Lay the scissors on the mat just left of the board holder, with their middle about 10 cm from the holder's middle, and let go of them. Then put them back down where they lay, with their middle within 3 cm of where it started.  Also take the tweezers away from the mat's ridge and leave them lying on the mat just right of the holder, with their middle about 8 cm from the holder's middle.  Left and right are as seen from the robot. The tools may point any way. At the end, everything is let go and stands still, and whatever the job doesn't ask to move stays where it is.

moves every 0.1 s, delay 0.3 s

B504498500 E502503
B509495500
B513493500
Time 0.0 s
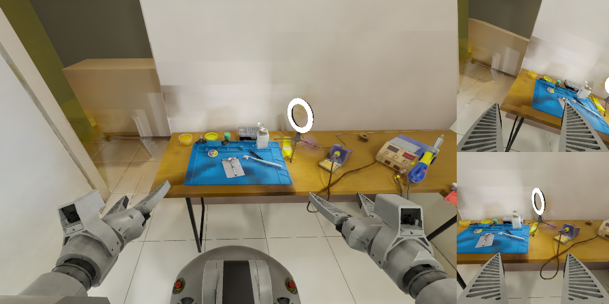C539 R573606335499539592600499502120e553558173 L444601332499537593593467514119e462559171 E500539

B516491500
B518489500
B518489500
B519488500
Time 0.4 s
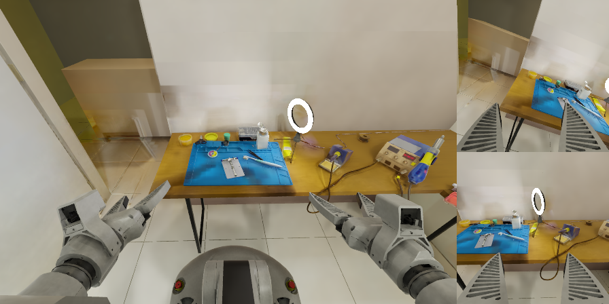C539 R574606336499539592600499502120e554558173 L445601333499537593593467514119e462559171 E500539

B519488500
B519488500
B519488500
B519488500
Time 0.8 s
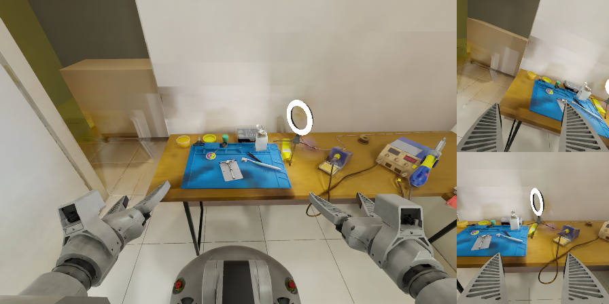C539 R570607338501539592600499499120e546560176 L441603338502537593594467512119e454561176 E500539

B519488500
B519488500
B519488500
B519488500
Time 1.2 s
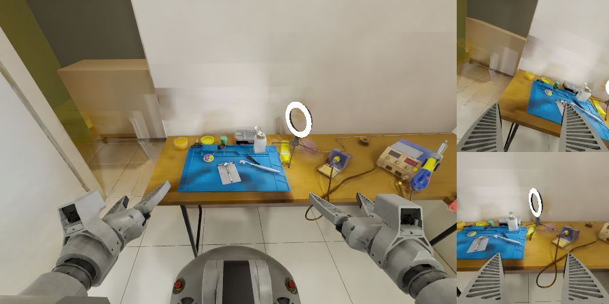C539 R570604333500539592600499500120e547556171 L441599333501537593594467512119e456558171 E500539

B519488500
B518488500
B518488500
B518488500
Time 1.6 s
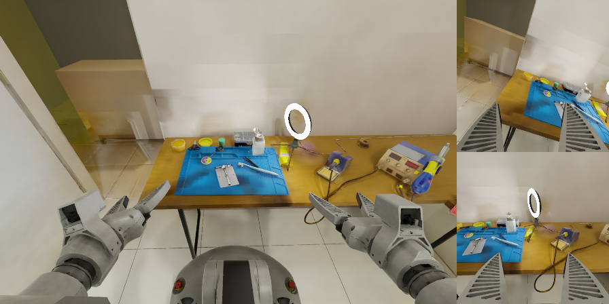C538 R571604332501539592600499500120e547556169 L441600332501537593594467512119e455558170 E500539

B519488500
B519488500
B519488500
B519488500
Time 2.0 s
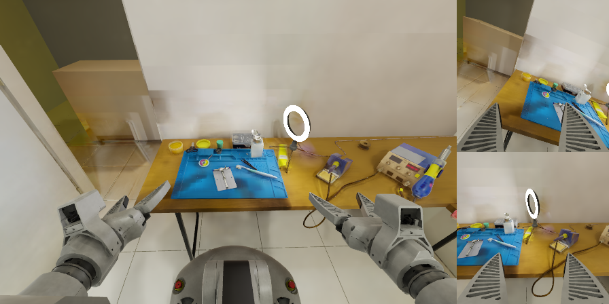C539 R572608333501539592600499500120e549560171 L443604333501537593594467512119e458562171 E500539

B519488500
B519488500
B519488500
B519488500
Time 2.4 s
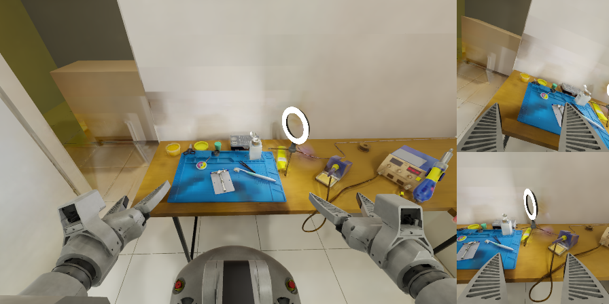C539 R571609338500539592600499500120e549561176 L442604337501537593594467513119e457562175 E500539

B519489500
B519489500
B519488500
B519488500
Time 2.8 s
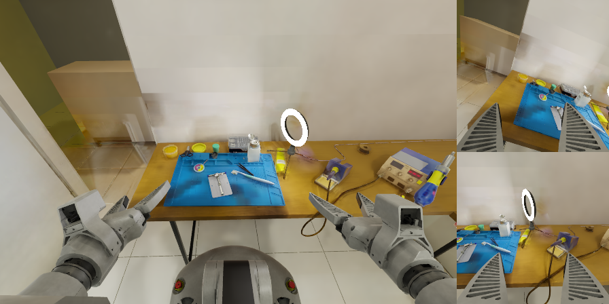C539 R573606336500539592600499500120e550559174 L444602335501537593594467512119e459560173 E500539

B519488500
B519488500
B519488500
B518488500
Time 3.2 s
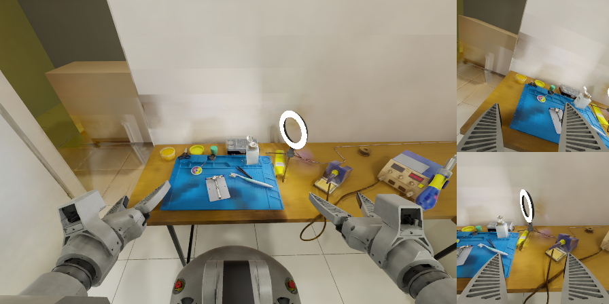C538 R572605337500539592600499501120e551557174 L443600335500537593594467513119e459558173 E500539

B518488500
B518488500
B519488500
B519488500
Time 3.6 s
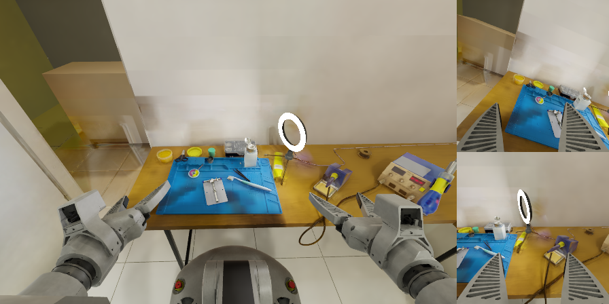C539 R569611333501539592600499500120e545563171 L439606333501537593594467512119e454564171 E500539

B519488500
B519488500
B519488500
B519488500
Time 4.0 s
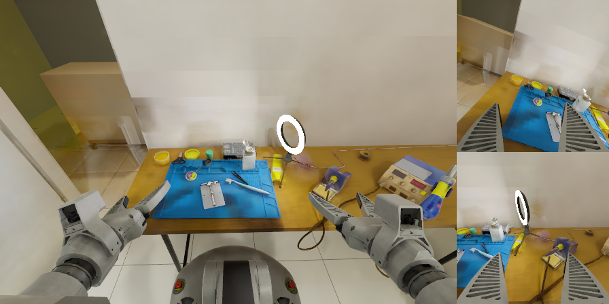C539 R571606334501539592600499499120e547558171 L442601334501537593594467512119e455559172 E500539

B519488500
B514491500
B510493500
B506495500
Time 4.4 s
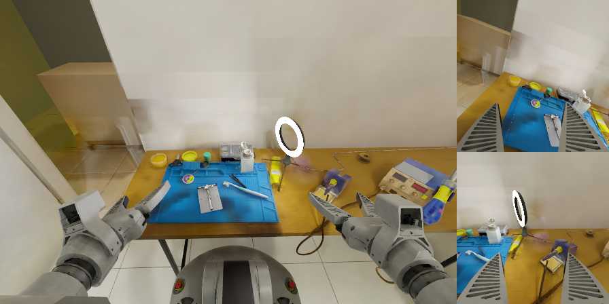C539 R572608338500539592600499501120e550560175 L443603337500537593594467513119e459561174 E500539

hold
hold
hold
hold
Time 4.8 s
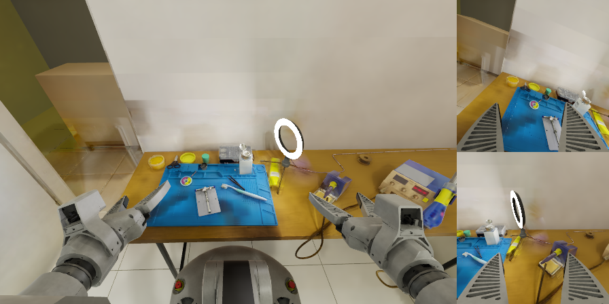C539 R574607334501539592600499499120e550559172 L444602334501537593594467512119e458561172 E500539

R490503507498496499460 L499504510497502502460
R481506513495492499460 L499508520494504504460
R475505519494490498460 L501505530493506504460e464566550
R471505523494489498460 L501504535492507505470e459571569
R470504524495488498460 L502503536492508506479
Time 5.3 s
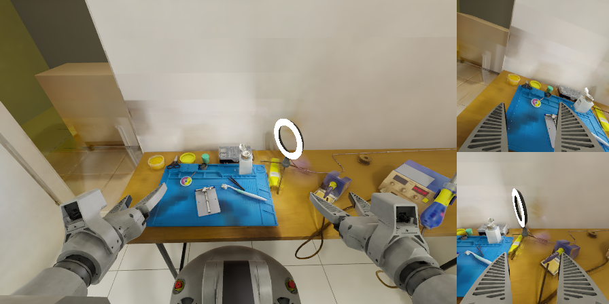C539 R570609336497542591600498505074e553565175 L443606337502543590595471512074e454569179 E500539

R471503524495488497484 L502501537493508506500
R471503524495488497500 L501503538493507506500
R469503524495488498500 L496506535491506507500e404497569
R469504524494488498500 L492511536488507508500e404486578
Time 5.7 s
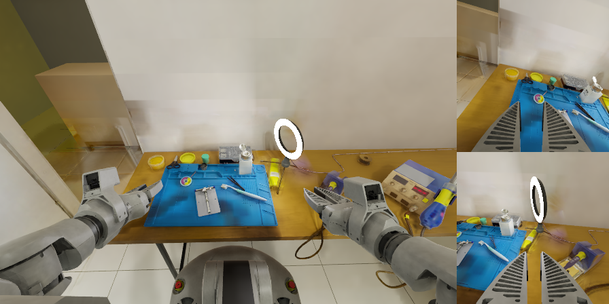C539 R559613343485551584598496520024e564583191 L444610348507554584597478506044e439590202 E500539

R469505525494488498500 L487513541486508509500e408477591
R472504525497488499500 L483512544486508511500e397451591
R486502515496494498500e565495555 L480506534490505509500e417449566
R487503515494494497500e574485567 L475506533490503510500e429438560
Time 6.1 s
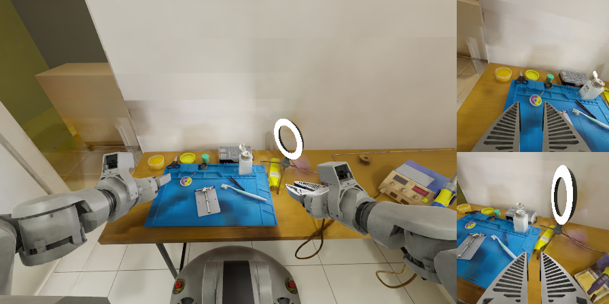C539 R546616351472559576593497536024e575596215 L447613358512562578598482500044e417590224 E500539

R482507518491491495500e572479581 L483508534490504509500
R479508524490489494500e564476591 L486505536492505508500
R476510530489488493500e552471600 L486503538493505507500
R479512535489489491500e537467602 L491504537492505506500e491456558
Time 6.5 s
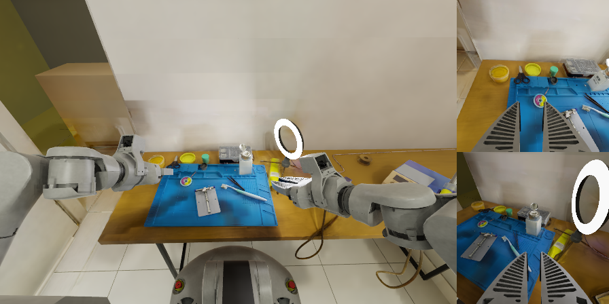C539 R537619355465562570589499546024e589596234 L445619369512574566599491492044e394574249 E500539

R486509537491492491500e522468589 L492502536493505506500e495456554
R491505539494496491500 L486498540494498504500
R484507533493497492500 L491502538493494502500
R481508526493497492500e487474560 L497503535493493500500e510466546
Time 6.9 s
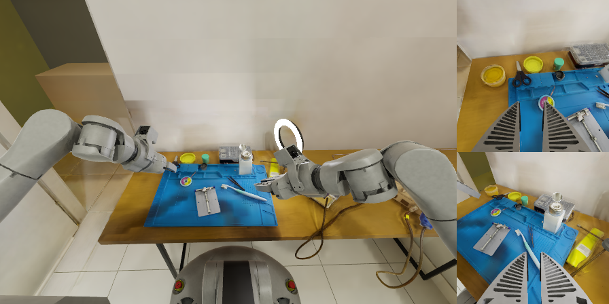C539 R526627361460575552580501560024e600589262 L442625381509584554599499484044e389558271 E500539

R482507528493497492500e484471557 L494500538494490500500e512462545
R481508528493497493500 L492499539495489500500
R480506526493497494500 L495498537496490500500
R484502515496498497500e486478530 L501498524497494499500
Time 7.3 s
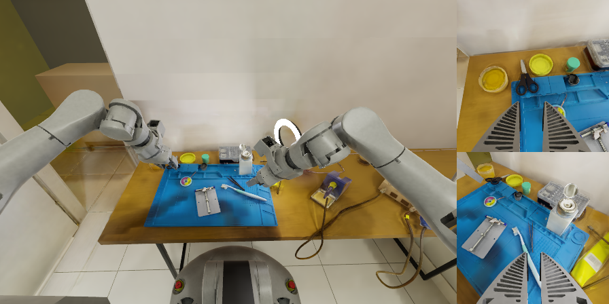C539 R519635368467586540577500564024e597579286 L441632391503591542600500493044e393547289 E500539

R487500513497499497500 L502498520498495499500
R488505511496499497500 L502505515497496499500
R487506509496498497500e485481522 L503506513496496499500e516484520
R489505508497498497500e490480519 L502504511497497499500e515481519
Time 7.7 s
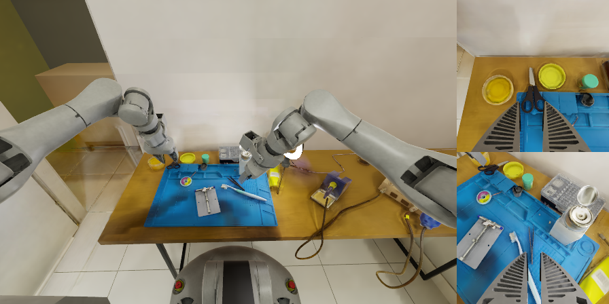C539 R514638375473591532575499566024e590571300 L439633401498593537600501503044e400539301 E500539

R492499513499500498500 L501496515499497499500
R493499510499500499500 L502498512499497499500
R493502505498499499500e496485511 L503502507
R495504503e498483511 L503503505499499500500e510487510
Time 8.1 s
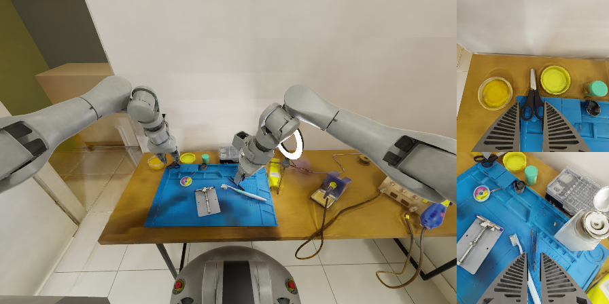C539 R511641377476593526573500568024e586565307 L438635405497595532600501508044e406535308 E500539

R495497510500500499500 L501504504498499500500e511485510
R496500507 L500495511500497499500
R495502503499499499500 L502498508
R497503501e500487507 L503501503
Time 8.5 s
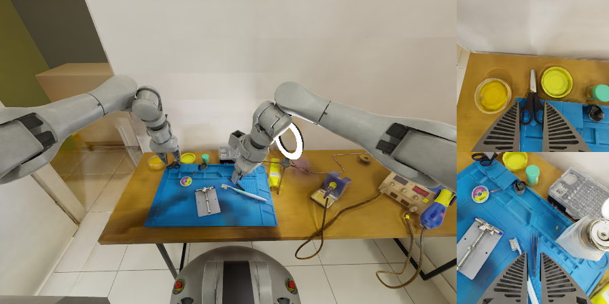C539 R509642378477594524573500569024e583561310 L438637406496595530600501509044e410533311 E500539

Re503488505 L502501501e504494503
R499494505 Le503495503
R499497501 L501496504
L502498503
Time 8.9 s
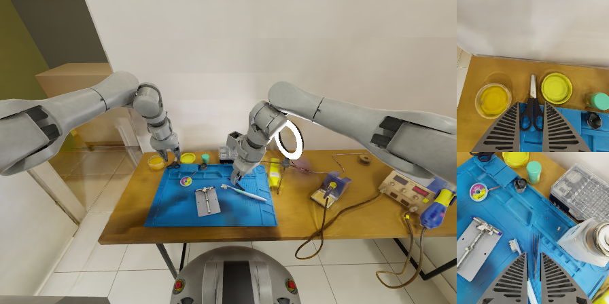C539 R508644379479595523572500570024e582558312 L439638407496596529599501511044e412530313 E500539

L500502499
hold
hold
hold
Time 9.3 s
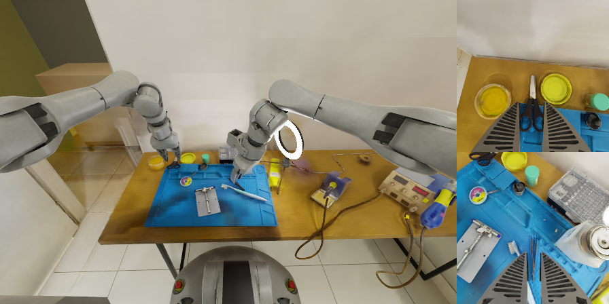C539 R508643379478595523572500569024e583557313 L439637408496595530599500511044e412529313 E500539

hold
Le504485504
Le508471507
L498489508e511463508
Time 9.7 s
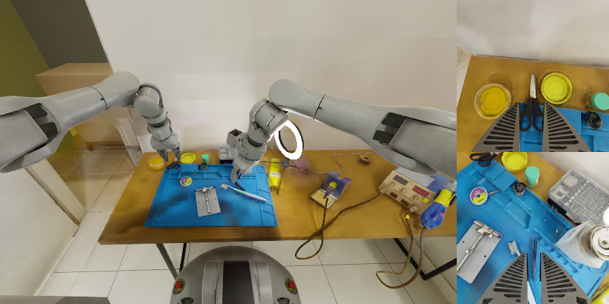C539 R508643379478595523572500569024e583557313 L439637408496595530599501511044e412527314 E500539

L500488509e515462508
L505484513503499498500e518463508
L506483514503498497500
L506483514503498496500
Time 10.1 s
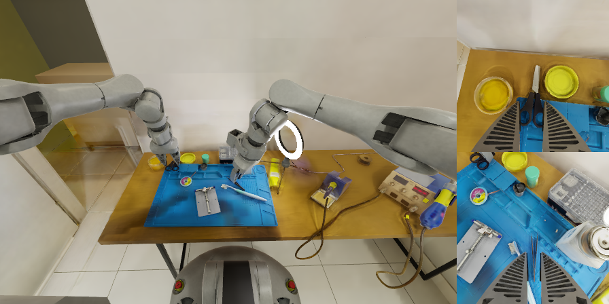C539 R508643379478595523572500569024e583557313 L437641405494596527599504510044e415520315 E500539

L504487511503498496500
L499493505502498498500
L500496504
L499498502
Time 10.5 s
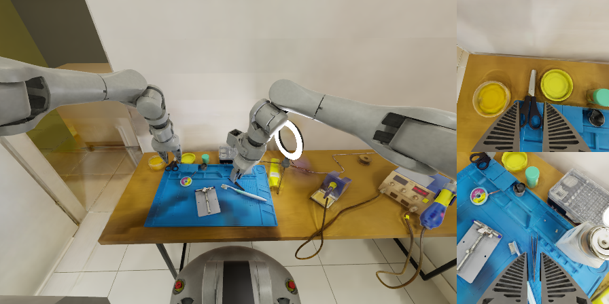C539 R508643379478595523572500569024e583557313 L439638407495596529599502510044e418514317 E500539

hold
hold
hold
hold
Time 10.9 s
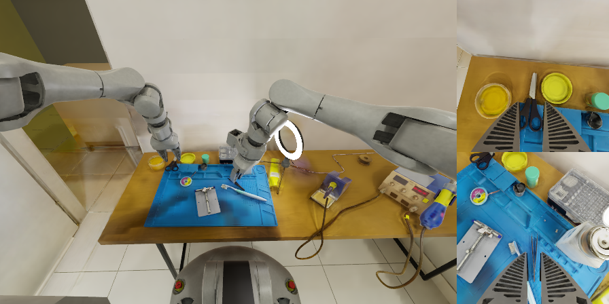C539 R508643379478595523572500569024e583557313 L439637408496595530599501511044e418513317 E500539

hold
L499502502499504500500
L498503504499509500500
L497503503499508501500
L498504501499505500500
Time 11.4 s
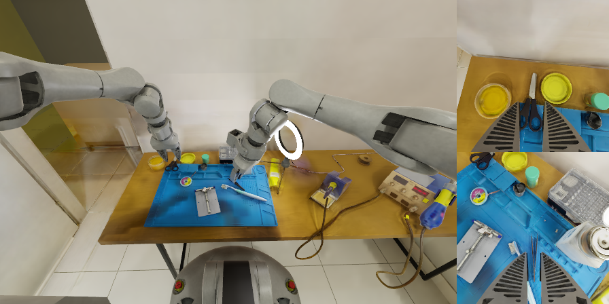C539 R508643379478595523572500569024e583557313 L439637409497595530600500509044e419513317 E500539

L498505501499505500500
L497506499499504501500
L498507498
L498508498
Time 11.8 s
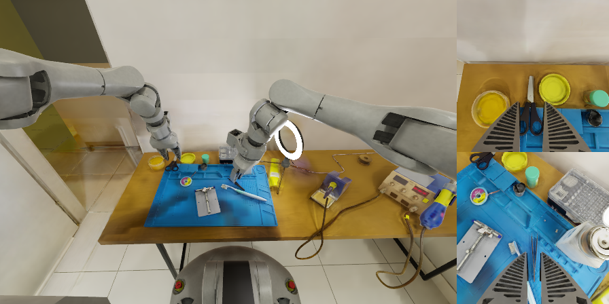C539 R508643379478595523572500569024e583557313 L439638410500596530600500500044e421513318 E500539

L498507498
L498506498
L498506499
L498506500
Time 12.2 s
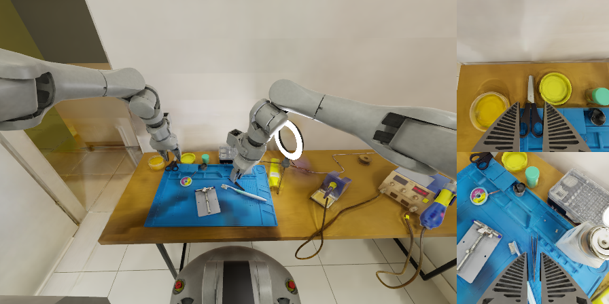C539 R508643379478595523572500569024e583557313 L439640410501596529600500498044e422514319 E500539

L498505500
L498504500
L498503500
L497503500
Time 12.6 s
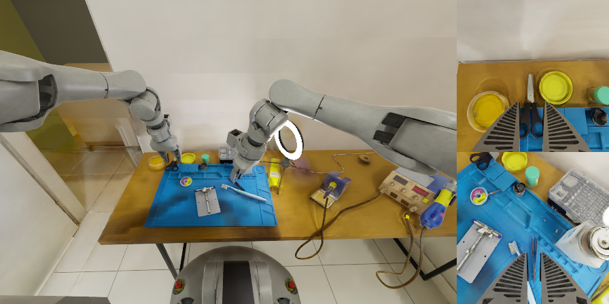C539 R508643379478595523572500569024e583557313 L439641410501596529600500498044e423515319 E500539

L497502500
L498502500
L499502500
hold
hold
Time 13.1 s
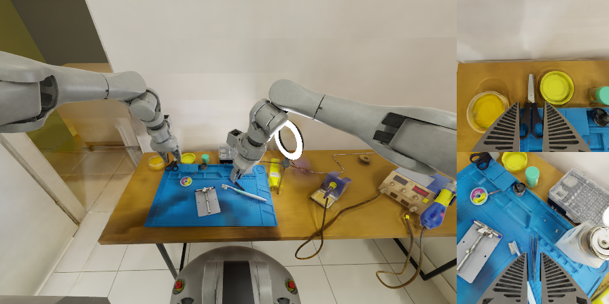C539 R508643379478595523572500569024e583557313 L438641410500596529600500498044e423515319 E500539

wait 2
L500500500500500500495
L500500500500500500495
L500500500500500500490
L500500500500500500490
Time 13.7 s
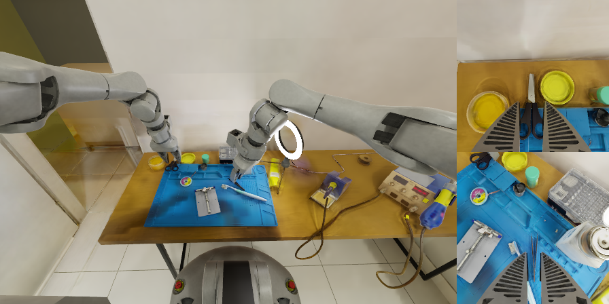C539 R508643379478595523572500569024e583557313 L438642410500596529600500498042e423515319 E500539

L499500500500500500490
L499500500500499500490
L499500500500499500490
L501500500500500500490
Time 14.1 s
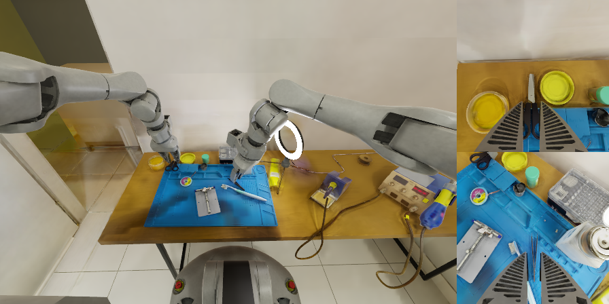C539 R508643379478595523572500569024e583557313 L438642410500596529600500498027e423515319 E500539

L501500500500500500495
L501500500500500500495
L501494500500500500495
L500488500500500500505
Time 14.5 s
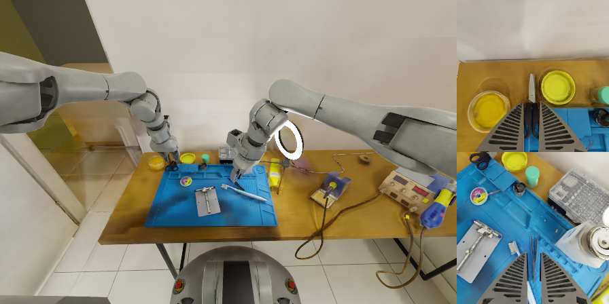C539 R508643379478595523572500569024e583557313 L438642410500596529600501498026e423515319 E500539

L500479500
L500472500
L500481500
L500492500
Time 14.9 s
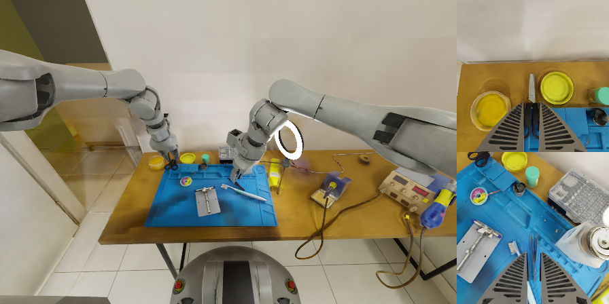C539 R508643379478595523572500569024e583557313 L438638410499596529600501499026e422513318 E500539

hold
hold
hold
hold
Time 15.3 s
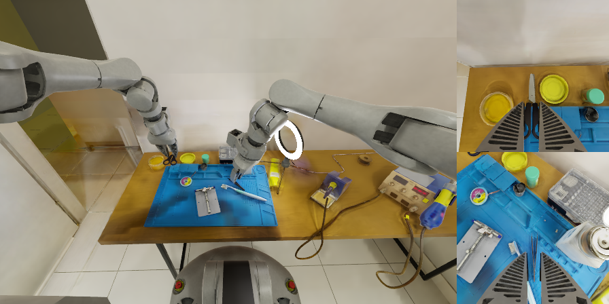C539 R508643379478595523572500569024e583557313 L438633410500596529600501499026e421510318 E500539

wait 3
L504501488501500500500
L508501476503500500500
L510500469504500499500
Re506485505 L509500467505499499500
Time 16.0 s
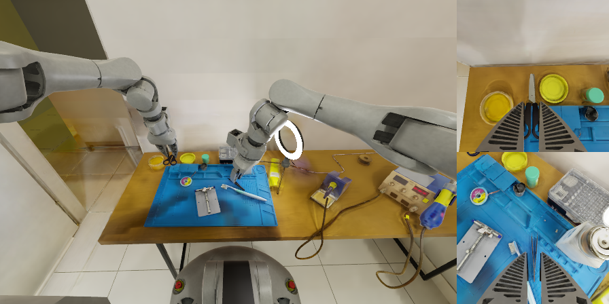C539 R508643379478595523572500569024e583556313 L439633408499596529600501498026e417510315 E500539

Re508482506 L508501466505499499500
R499493507 L505501478503499499500
L505500478503499500500
R500504497 L507500472504499500500
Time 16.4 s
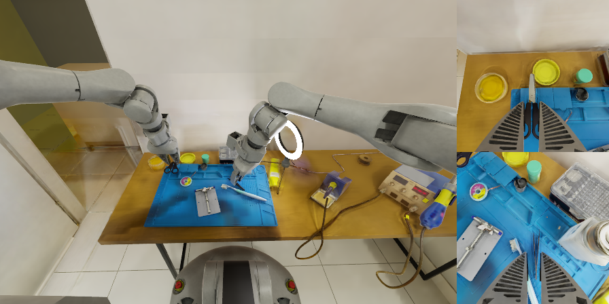C539 R508643380478595523572500569024e584555313 L443633394500594535600501498026e404509307 E500539

R500503498e505484505 L510502466504500500500
Re506482506 L505501478503500500500
R500494506 L506502477503500499500
L507502471504499500500e489499485
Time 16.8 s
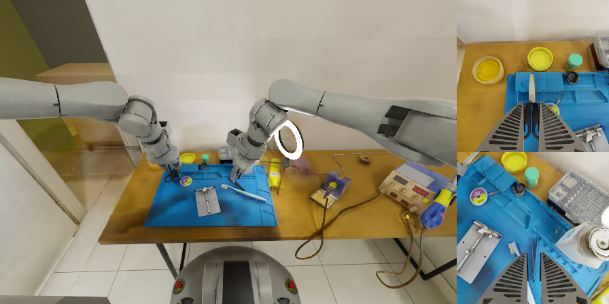C539 R508645378479595521572501570024e585552314 L446633383500592539600501498026e396510300 E500539

R501503498 L510503464504499500500e489499485
R501503498e503488503 L509493484504500499500
Re503487504 L509496482504499499500
R499496504 L508501473504499500500
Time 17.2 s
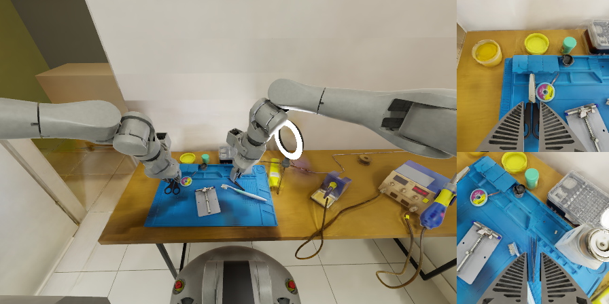C539 R508643380478595523572500569024e586549315 L449635371500591542600501498026e391512293 E500539

L511504466503500499500
R501502498 L507503477e497501495
R501502498 L505510485502499499500e502499504
L506507498504500500500
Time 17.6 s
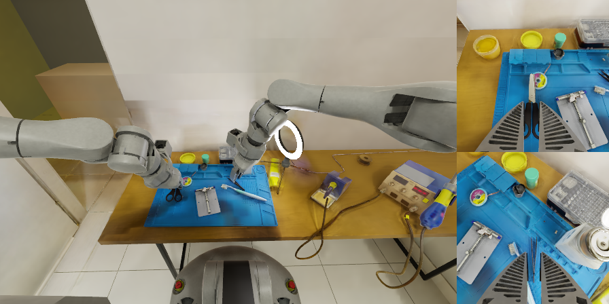C539 R507643380478595523572500569024e587547315 L453634361500588547600501498026e389513290 E500539

Re501491503 L506511496
Re501490503 L504513493501500500500
R499496504 L503512494
L502510494e507497511
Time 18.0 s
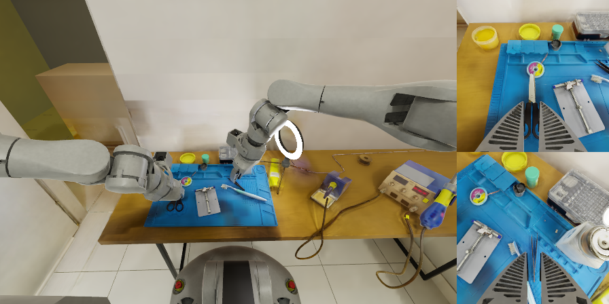C539 R508644378478595522572500569024e587546316 L454638356500587549600501499026e389514290 E500539

L501508496e508493512
L503500506503500499500
L503501503
L502504500e507495509
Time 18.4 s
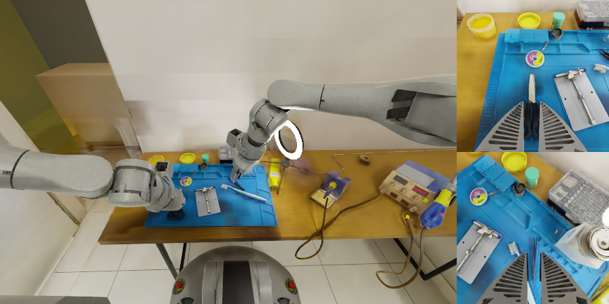C539 R508643380478595523572500569024e588544316 L454643353500588548600501499026e390516292 E500539

L501505499e509493511
L501500505
Re500494502 L501500504
Re500493502 L501502502
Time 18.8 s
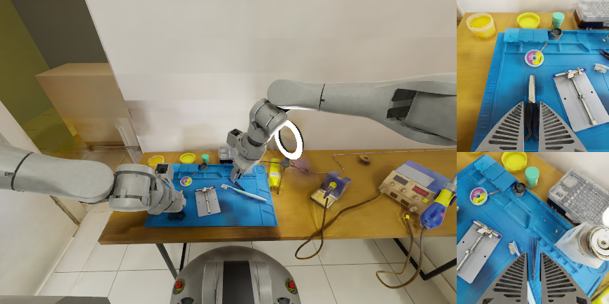C539 R508643379478595523572500569024e588543316 L455644352500587549600500499026e392514295 E500539

R499498502 L501503501e507495509
L501502501e507495508
L501498504
L500499502
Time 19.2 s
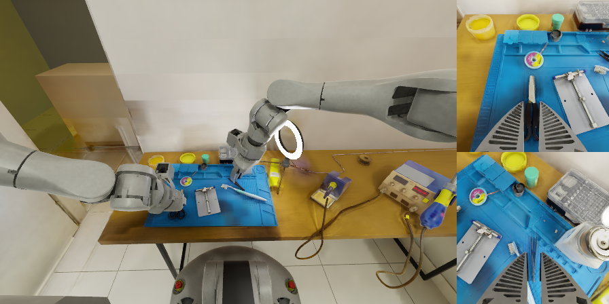C539 R508643380478595523572500569024e588542316 L455645353500587549600500499026e393513296 E500539

hold
hold
hold
hold
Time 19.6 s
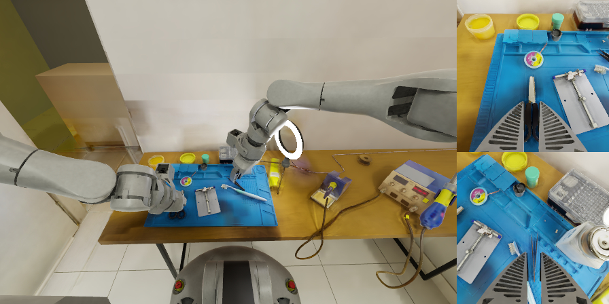C539 R508643379478595523572500569024e588542316 L455644353500587550600500499026e394512298 E500539

hold
R500502501 L500500501500500500519
R500505501 L500500501500501500519
R501506502500501499500 L500500500500500500512
R502505503 Le506496506
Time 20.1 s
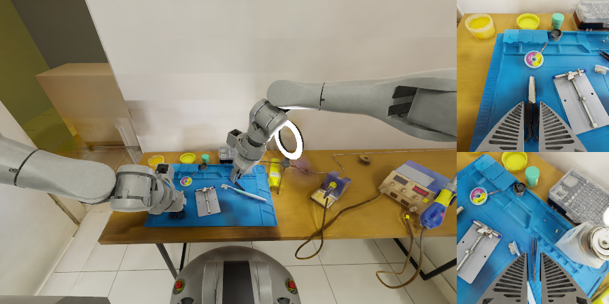C539 R507643379478595522572500569024e588542316 L455645353500587550600500499032e395512298 E500539

R501506502 L500499499e506494506
R501507501 L502495502
R501508501 L501496500
R502506502 L500498498
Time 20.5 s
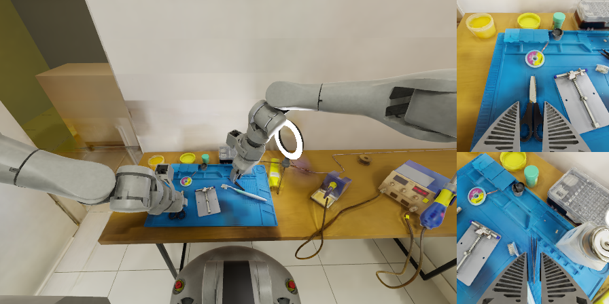C539 R507644380478595523573500569024e587543317 L455644354500587550600500499043e395511298 E500539

R501506502 L500499497495500501500
R502506502 L500498496491500501500
R502505502 L500494501490501500500
R502504502 L499494500490501500500e514472507
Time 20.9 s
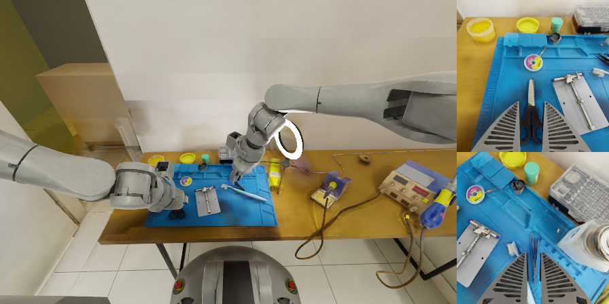C539 R507646380478595522573501569024e587544317 L455643353500588548600500500043e396508299 E500539

R502503502 L499495502495501501500e515477508
R502504501 L499494504495501501500
R502504501 L499496500491500501500
R502503502 L499496502494501501500
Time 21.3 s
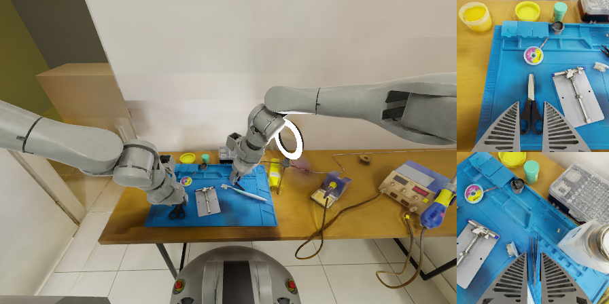C539 R507647380478595522573501569024e586544316 L455641353500593537600500499043e400501300 E500539

R502502502
R502502502
R501502501
hold
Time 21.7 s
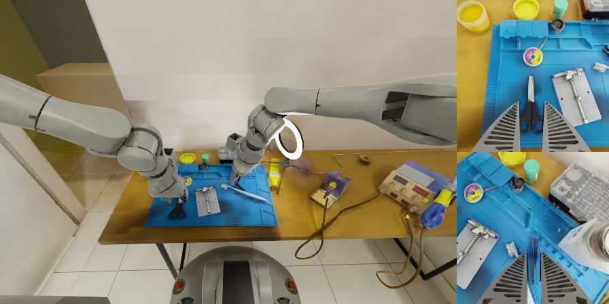C539 R507647380478595522573500569024e586544316 L455640353500595530600501498043e403496302 E500539

L499501499
hold
hold
R500500500499500500477
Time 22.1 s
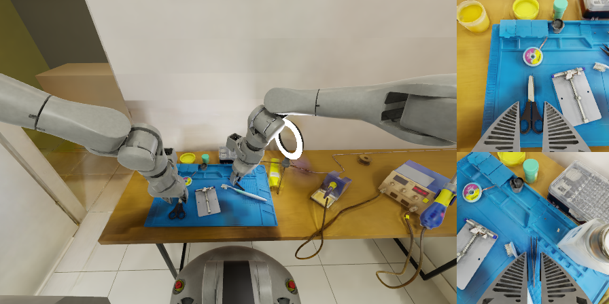C539 R507648380479595523573500569024e586544316 L455640353499596530600501498043e403496302 E500539

R500500500499500500477
R501500500500500500495
hold
hold
hold
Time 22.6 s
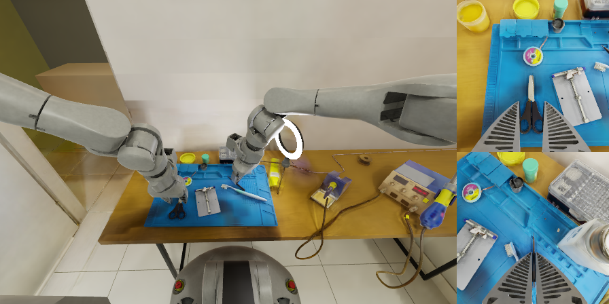C539 R507648380478595522573501569003e586544316 L455640353499596529600501498043e403496302 E500539

R500494501
R500488501
R499477499
R498470499
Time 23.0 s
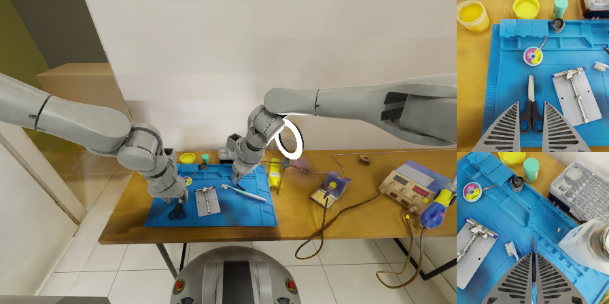C539 R508648380479595523573500569003e586544317 L455640353499596529600501498043e403496302 E500539

R498479500
R498491500
R498497498
R498497498
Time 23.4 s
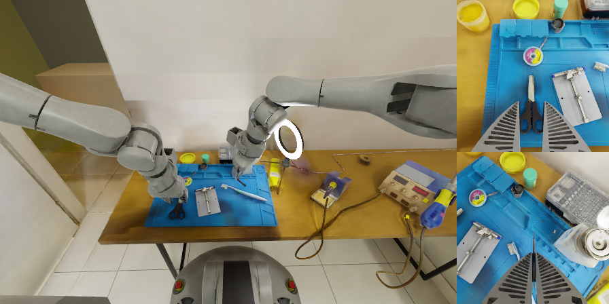C539 R508640380479595523573500569003e587541317 L455640353499596529600501498043e403496302 E500539

R499498499
hold
hold
hold
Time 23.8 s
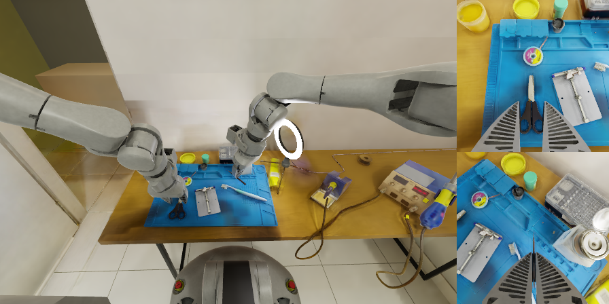C539 R508639380479595523573500569003e587540317 L455640353499596529600501498043e403496302 E500539

hold
R495500488499504500498
R491500476499507499498
R488502469499508499498
R488503466499509500498
R490505467499508500498
R493506476499506499498
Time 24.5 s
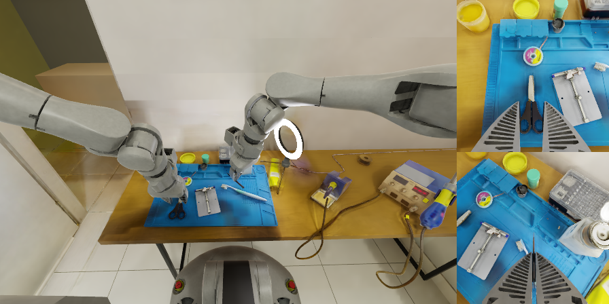C539 R505638372481596523578500563003e588541317 L455640353499596529600501498043e403496302 E500539

R495512484499505499498e500492502
R495516487499504500498e499489503
R493509493500503501498
R495508494
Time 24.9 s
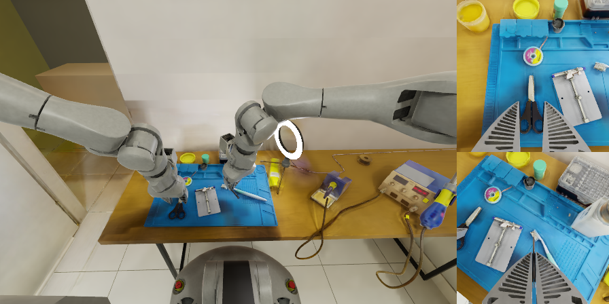C539 R502641362485596523584500555003e590542316 L455640353499596529600501498043e403496302 E500539

R497510492500502500498
R499511493e496487504
R499510493499502499498e495481506
R495500501
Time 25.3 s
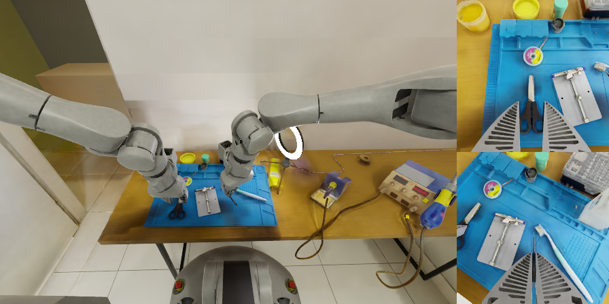C539 R500643360485596524586501552003e589540317 L455640353499596529600501498043e403496302 E500539

R496501501
R499505499
R500506500e496484504
R500506500e496481505
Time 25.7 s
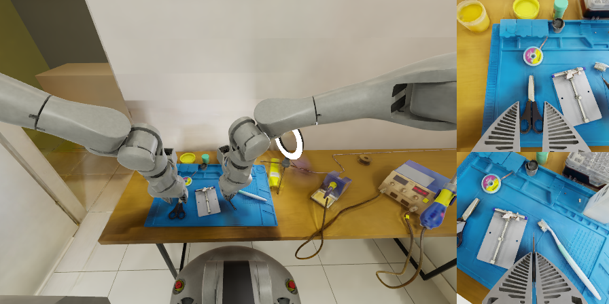C539 R500646358486596523586501551003e588536318 L455640353499596529600501498043e403496302 E500539

R497498506
R499501503
R501504500
R500503500e497490502
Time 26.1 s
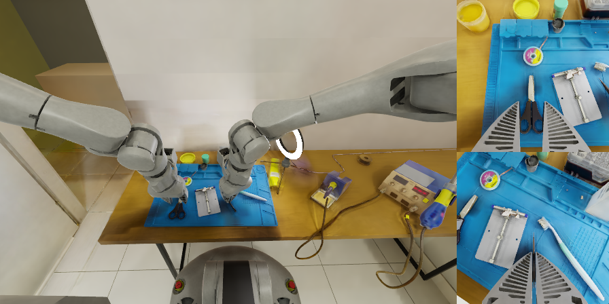C539 R499647358486596523586501551003e587533319 L455640353499596529600501498043e403496302 E500539

R500503500e497490502
R498499503
hold
hold
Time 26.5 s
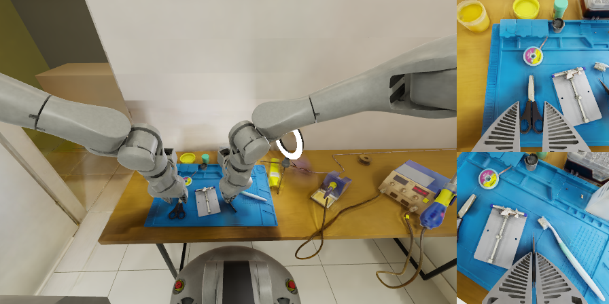C539 R500648358486596523586500550003e587531319 L455640353499596529600501498043e403496302 E500539

hold
hold
hold
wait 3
R500500500500500500521 L500503500
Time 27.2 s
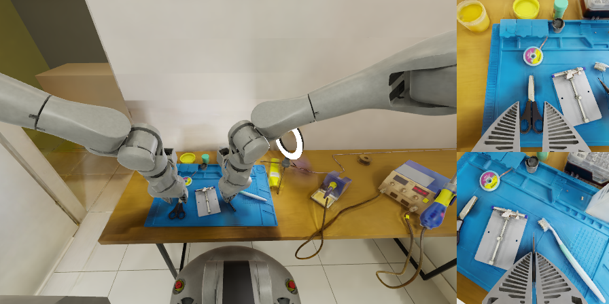C539 R499648358486596523586501550003e586530319 L455640353499596529600501498043e403496302 E500539

R500500500500500500521 L499505500
R500500500500500500515 L499506499500499500500
Re497489502 L499505500
R500499499e497486503 L500505501e507496505
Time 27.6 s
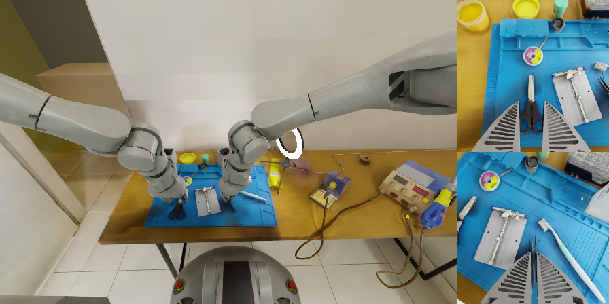C539 R500648358486596523586501550021e586529320 L455641353500596529600501498043e403496302 E500539

R498494501 L499506501e508496506
R500496499 L500504503
R501497499 L500503503501499499500
R501496499 L500503502
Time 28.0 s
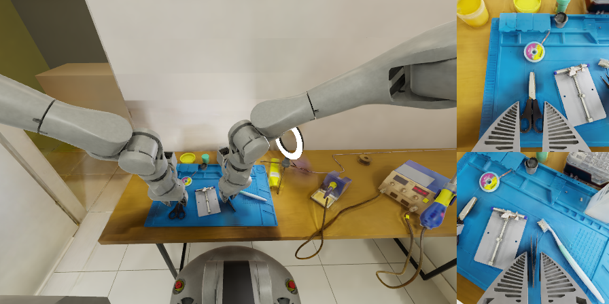C539 R499647358486596524586500550022e585527320 L455643352499596529600501499043e404497304 E500539

R501495499e497484502 L499504501
R501496499e496483502 L500503501
R500495501 L500502501e505498504
R500495499 L500502502e505498504
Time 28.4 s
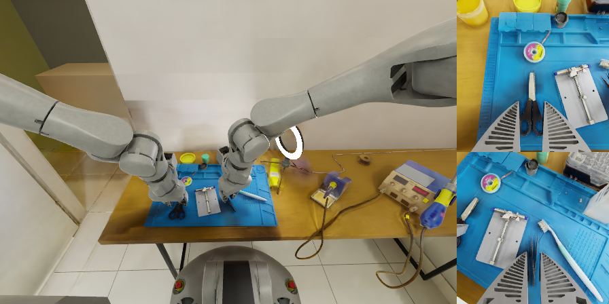C539 R500646358486596523586501550022e585525320 L455644353500596529600500499043e405497304 E500539

R501495498 L500501503
R502495499 L500501503
R502497500 L501501502
R502499500e497489501
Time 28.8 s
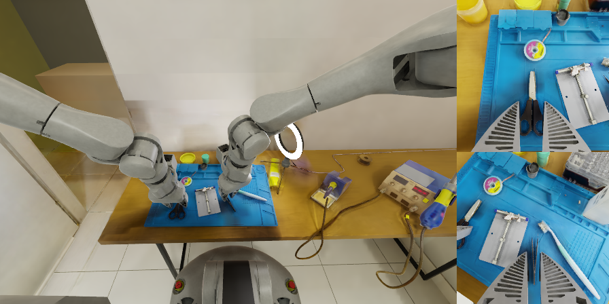C539 R499644358486596523586501551022e585522320 L455645352500596529600500500043e406497305 E500539

Re497490501
hold
R500500500 L500500500
hold
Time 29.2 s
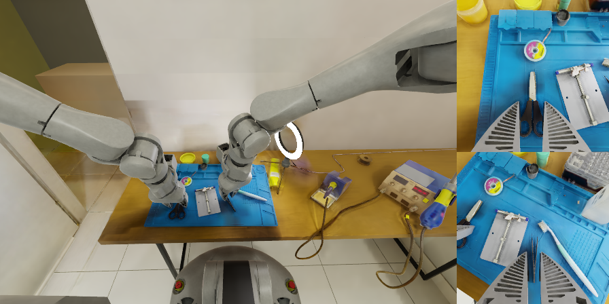C539 R499643358486596523586500551022e584520320 L455645352500596529600500500044e407497305 E500539

hold
hold
L500500500500500500495
L500500500500500500495
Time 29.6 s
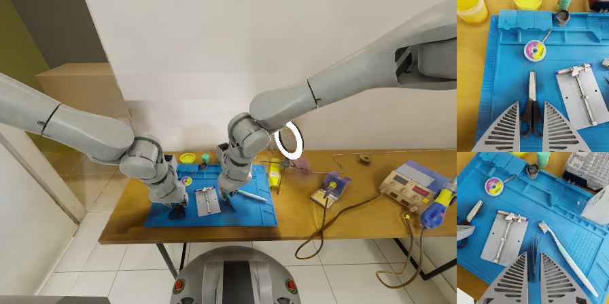C539 R499643358486596523586501551022e584519321 L455645352500596529600500500044e406497305 E500539

L500500500500500500490
L500500500500500500490
L500500500500500500490
L500500500500500500490
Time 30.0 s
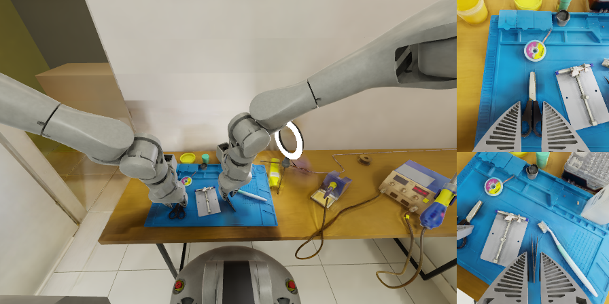C539 R499643358486596523586501550022e584519321 L455645352500596529600500500035e406497305 E500539

L500500500500500500495
L500500500500500500490
L500500501500500500495
L500500501500500500495
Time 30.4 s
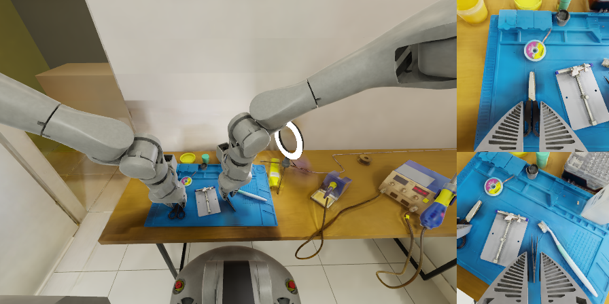C539 R499643358486596523586501550022e584519321 L455645352500596529600500500028e406497305 E500539

L500494501500500500495
L500488500500500500505
L500479499
L499473499
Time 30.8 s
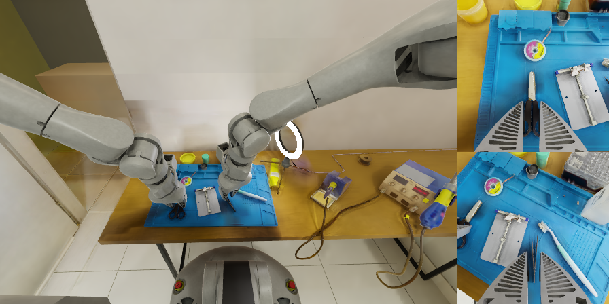C539 R499643358486596523586501550022e584519321 L455645353500595530600500500028e406496304 E500539

L500481500
L500493500
L500500498
L500500497
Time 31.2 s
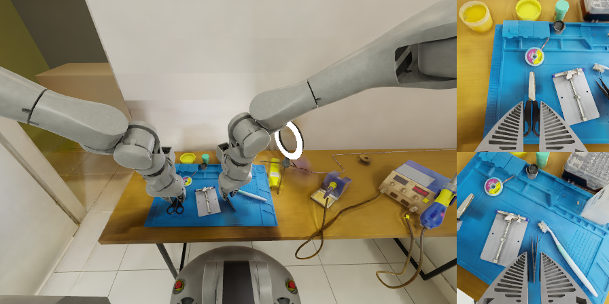C539 R499643358486596523586501550022e584519321 L455636353500595530600500500028e404492301 E500539

L500500498
L499501498
hold
hold
hold
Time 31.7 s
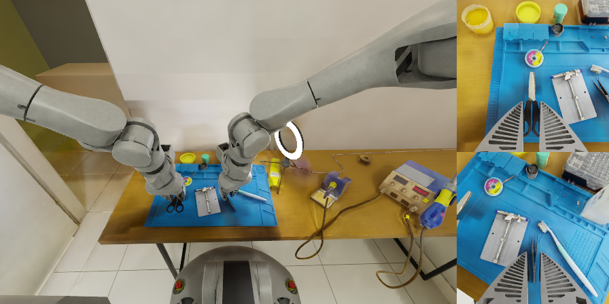C539 R499643358486596523586501550022e584519321 L455636353500596530600500500028e404491301 E500539

hold
R504493498 L496499512
R507486496 L493498524
R511481495 L492497533
R513479495 L490499534
R513478495 L490499535
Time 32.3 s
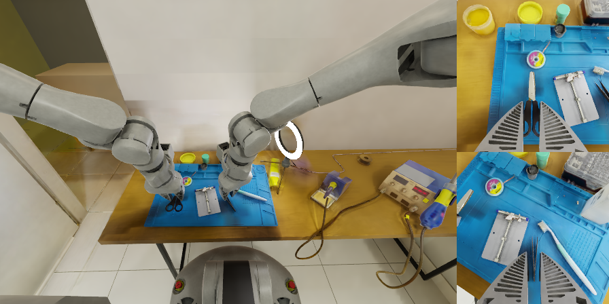C539 R500641357486596523586501550022e585517320 L453636357500596530600500500028e405491302 E500539

R509485497 L494500522
R508485497e507483495 L494500521
R510482494e509479494 L493499528
R511477495 L491498535500501501500
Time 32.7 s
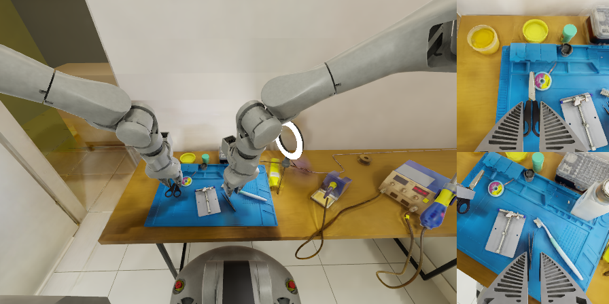C539 R504634355486596523587501550022e590511318 L449635370500595530600500500028e409490305 E500539

R507485498 L495500522
R504494499 L495500521
R503500499 L493499528
R503500499 L491498535
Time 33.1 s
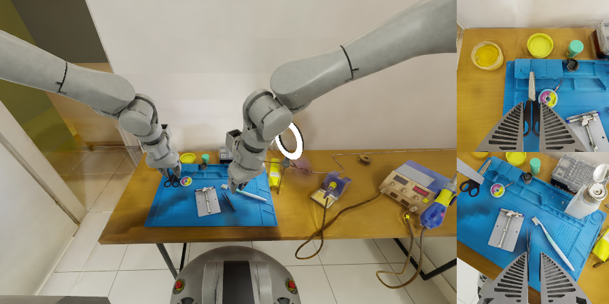C539 R507627353485596524587501550022e593506316 L446634381499595530600501500028e414491308 E500539

R502500499e497491499 L495501521
R502500499e497490499 L495501521
R498499501 L494500528
L492500532
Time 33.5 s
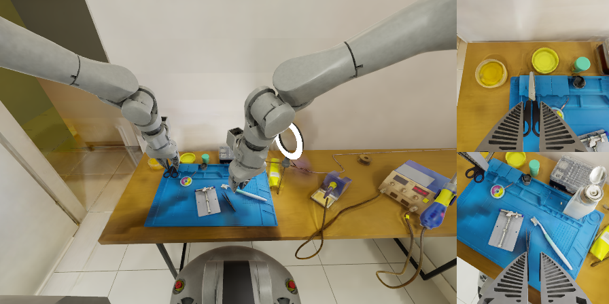C539 R508627353486596523587501550022e593505315 L442633392499595530600501500028e419493312 E500539

L495502521
L497509514
L499513512
L499514510
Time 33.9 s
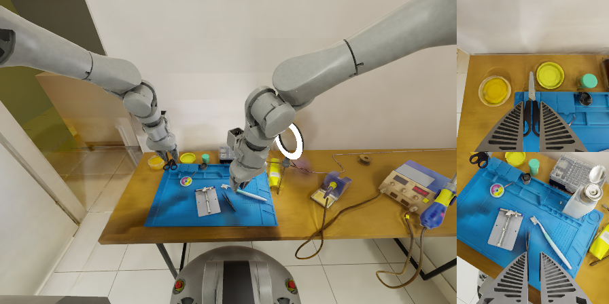C539 R508627353486596523586500550022e593503315 L439632402499596530600501500028e425497316 E500539

L500512508
Re498493499 L500510506
Re498493499 L501509505
R500498501 L501507504
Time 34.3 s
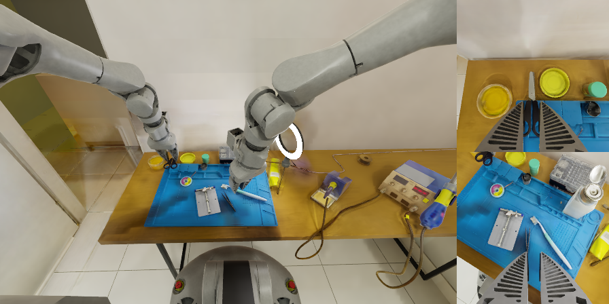C539 R508627353486596523586500550022e592503315 L438637407499596530600501500028e429501319 E500539

L501506504
L502504503
L503505501
L503505500
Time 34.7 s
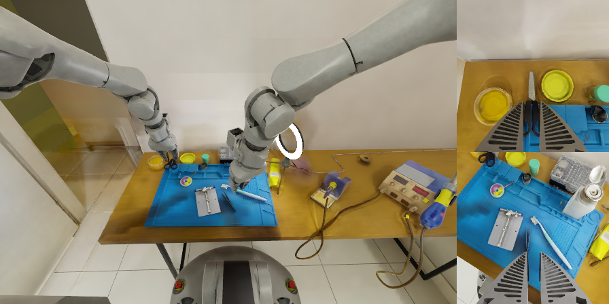C539 R508627353486596523586501550022e592501315 L437639409499596530600501500028e431505320 E500539

L502504501
L502503502
L502503501
L503502501
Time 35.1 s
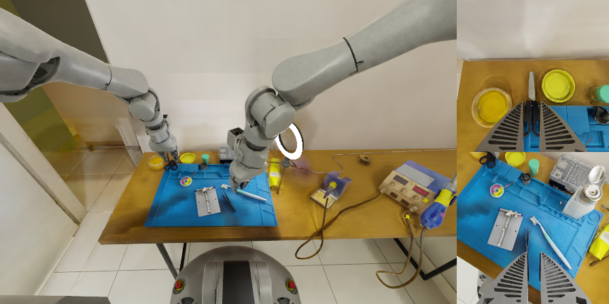C539 R508627353486596523586500550022e592501315 L437640409499596529600501500028e432506321 E500539

L503501501
L503501502
L503501502
L502501502
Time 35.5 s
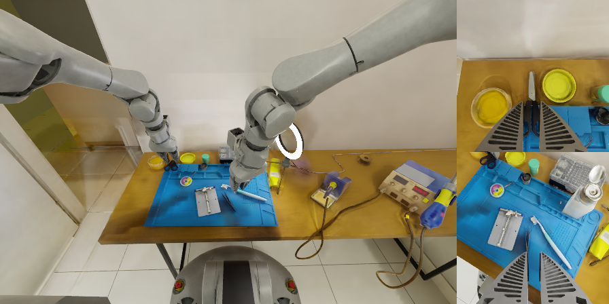C539 R508627353486596523586501550022e592501315 L437641408499596529600501500028e432506321 E500539

L501500501
hold
hold
hold
hold
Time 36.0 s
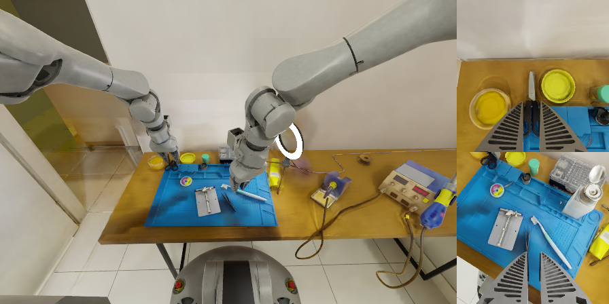C539 R508627353486596523586501550022e592501315 L438641409499596529600501499028e432506321 E500539

L500500501500501500516
L500500501500501500516
L500500500499500500511
L501501498
L502502498
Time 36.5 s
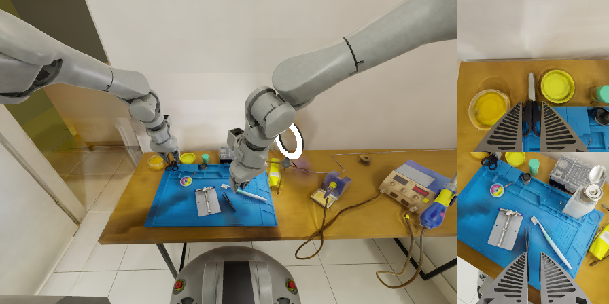C539 R508627353486596523586501550022e592501315 L438641409500595530600501499042e432506321 E500539

L501501498
hold
L500490499
L500480500
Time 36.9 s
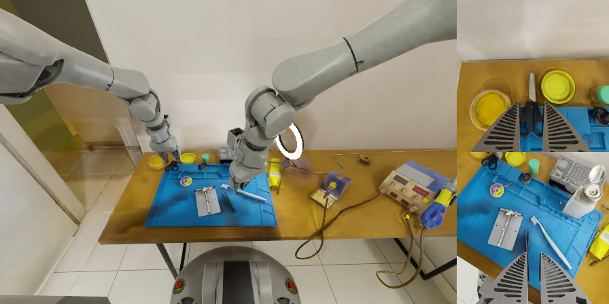C539 R508627353486596523586501550022e592501315 L438641409499596529600501499043e432506321 E500539

L498465497
L498456493
L497455483502500500500
L497459474
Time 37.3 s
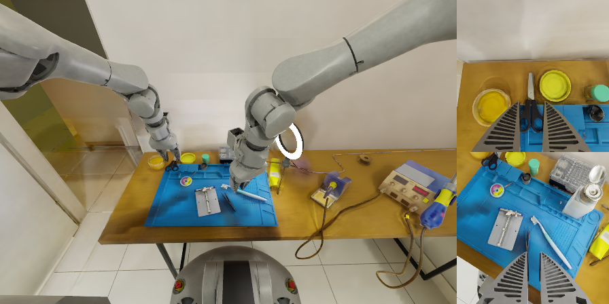C539 R508627353486596523586501550022e592501315 L439635408500596528600501498043e430501319 E500539

L498474485
L498487499
L497497502
L497499502
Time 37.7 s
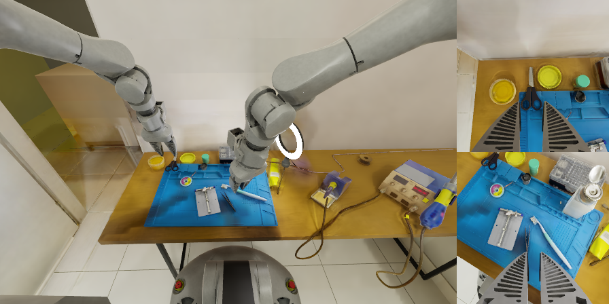C539 R508627353486596523586501550022e592501315 L439621400500596529600501498043e423490313 E500539

L497499502
L497499502
L497499502
L498499501
hold
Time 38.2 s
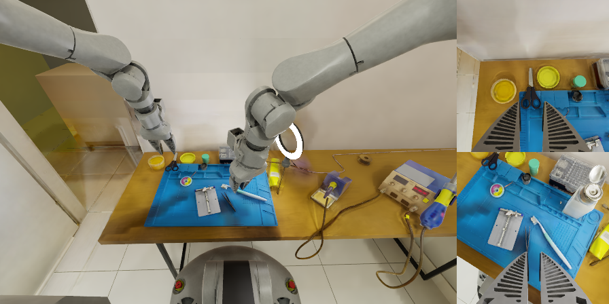C539 R508627353486596523586501550022e592501315 L438620400500596530600501498043e421488311 E500539

hold
hold
hold
hold
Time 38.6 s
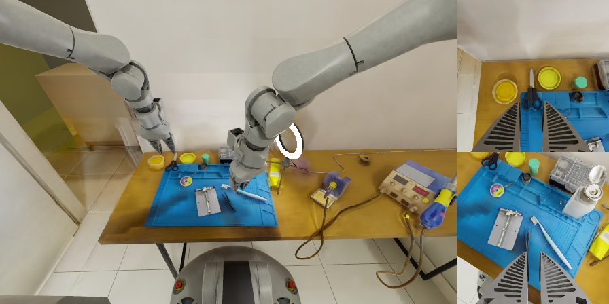C539 R508627353486596523586501550022e592501315 L438620400500595530600501498043e421488311 E500539

hold
hold
hold
hold
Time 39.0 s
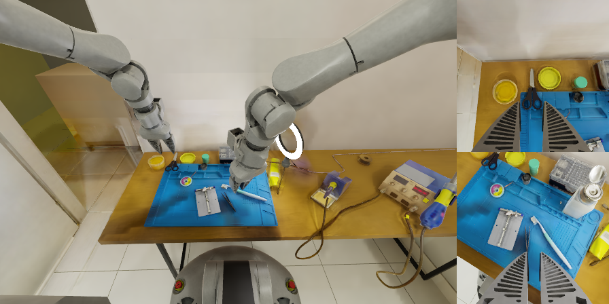C539 R508627353486596523586501550022e592501315 L438620400500595530600501498043e421488311 E500539

hold
hold
hold
hold
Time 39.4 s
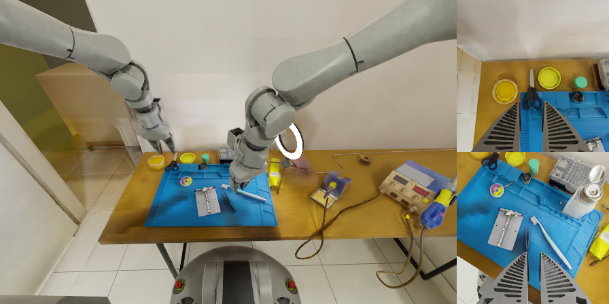C539 R508627353486596523586501550022e592501315 L438620400500595530600501498043e421488311 E500539

hold
hold
hold
hold
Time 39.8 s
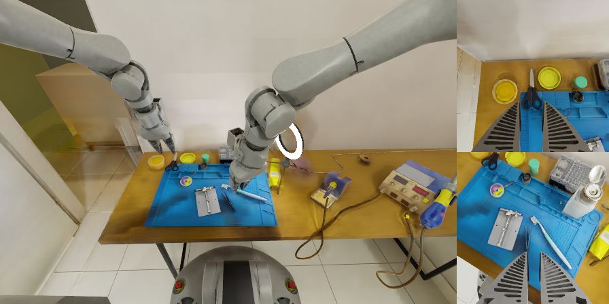C539 R508627353486596523586501550022e592501315 L438620400500595530600501498043e421488311 E500539

done
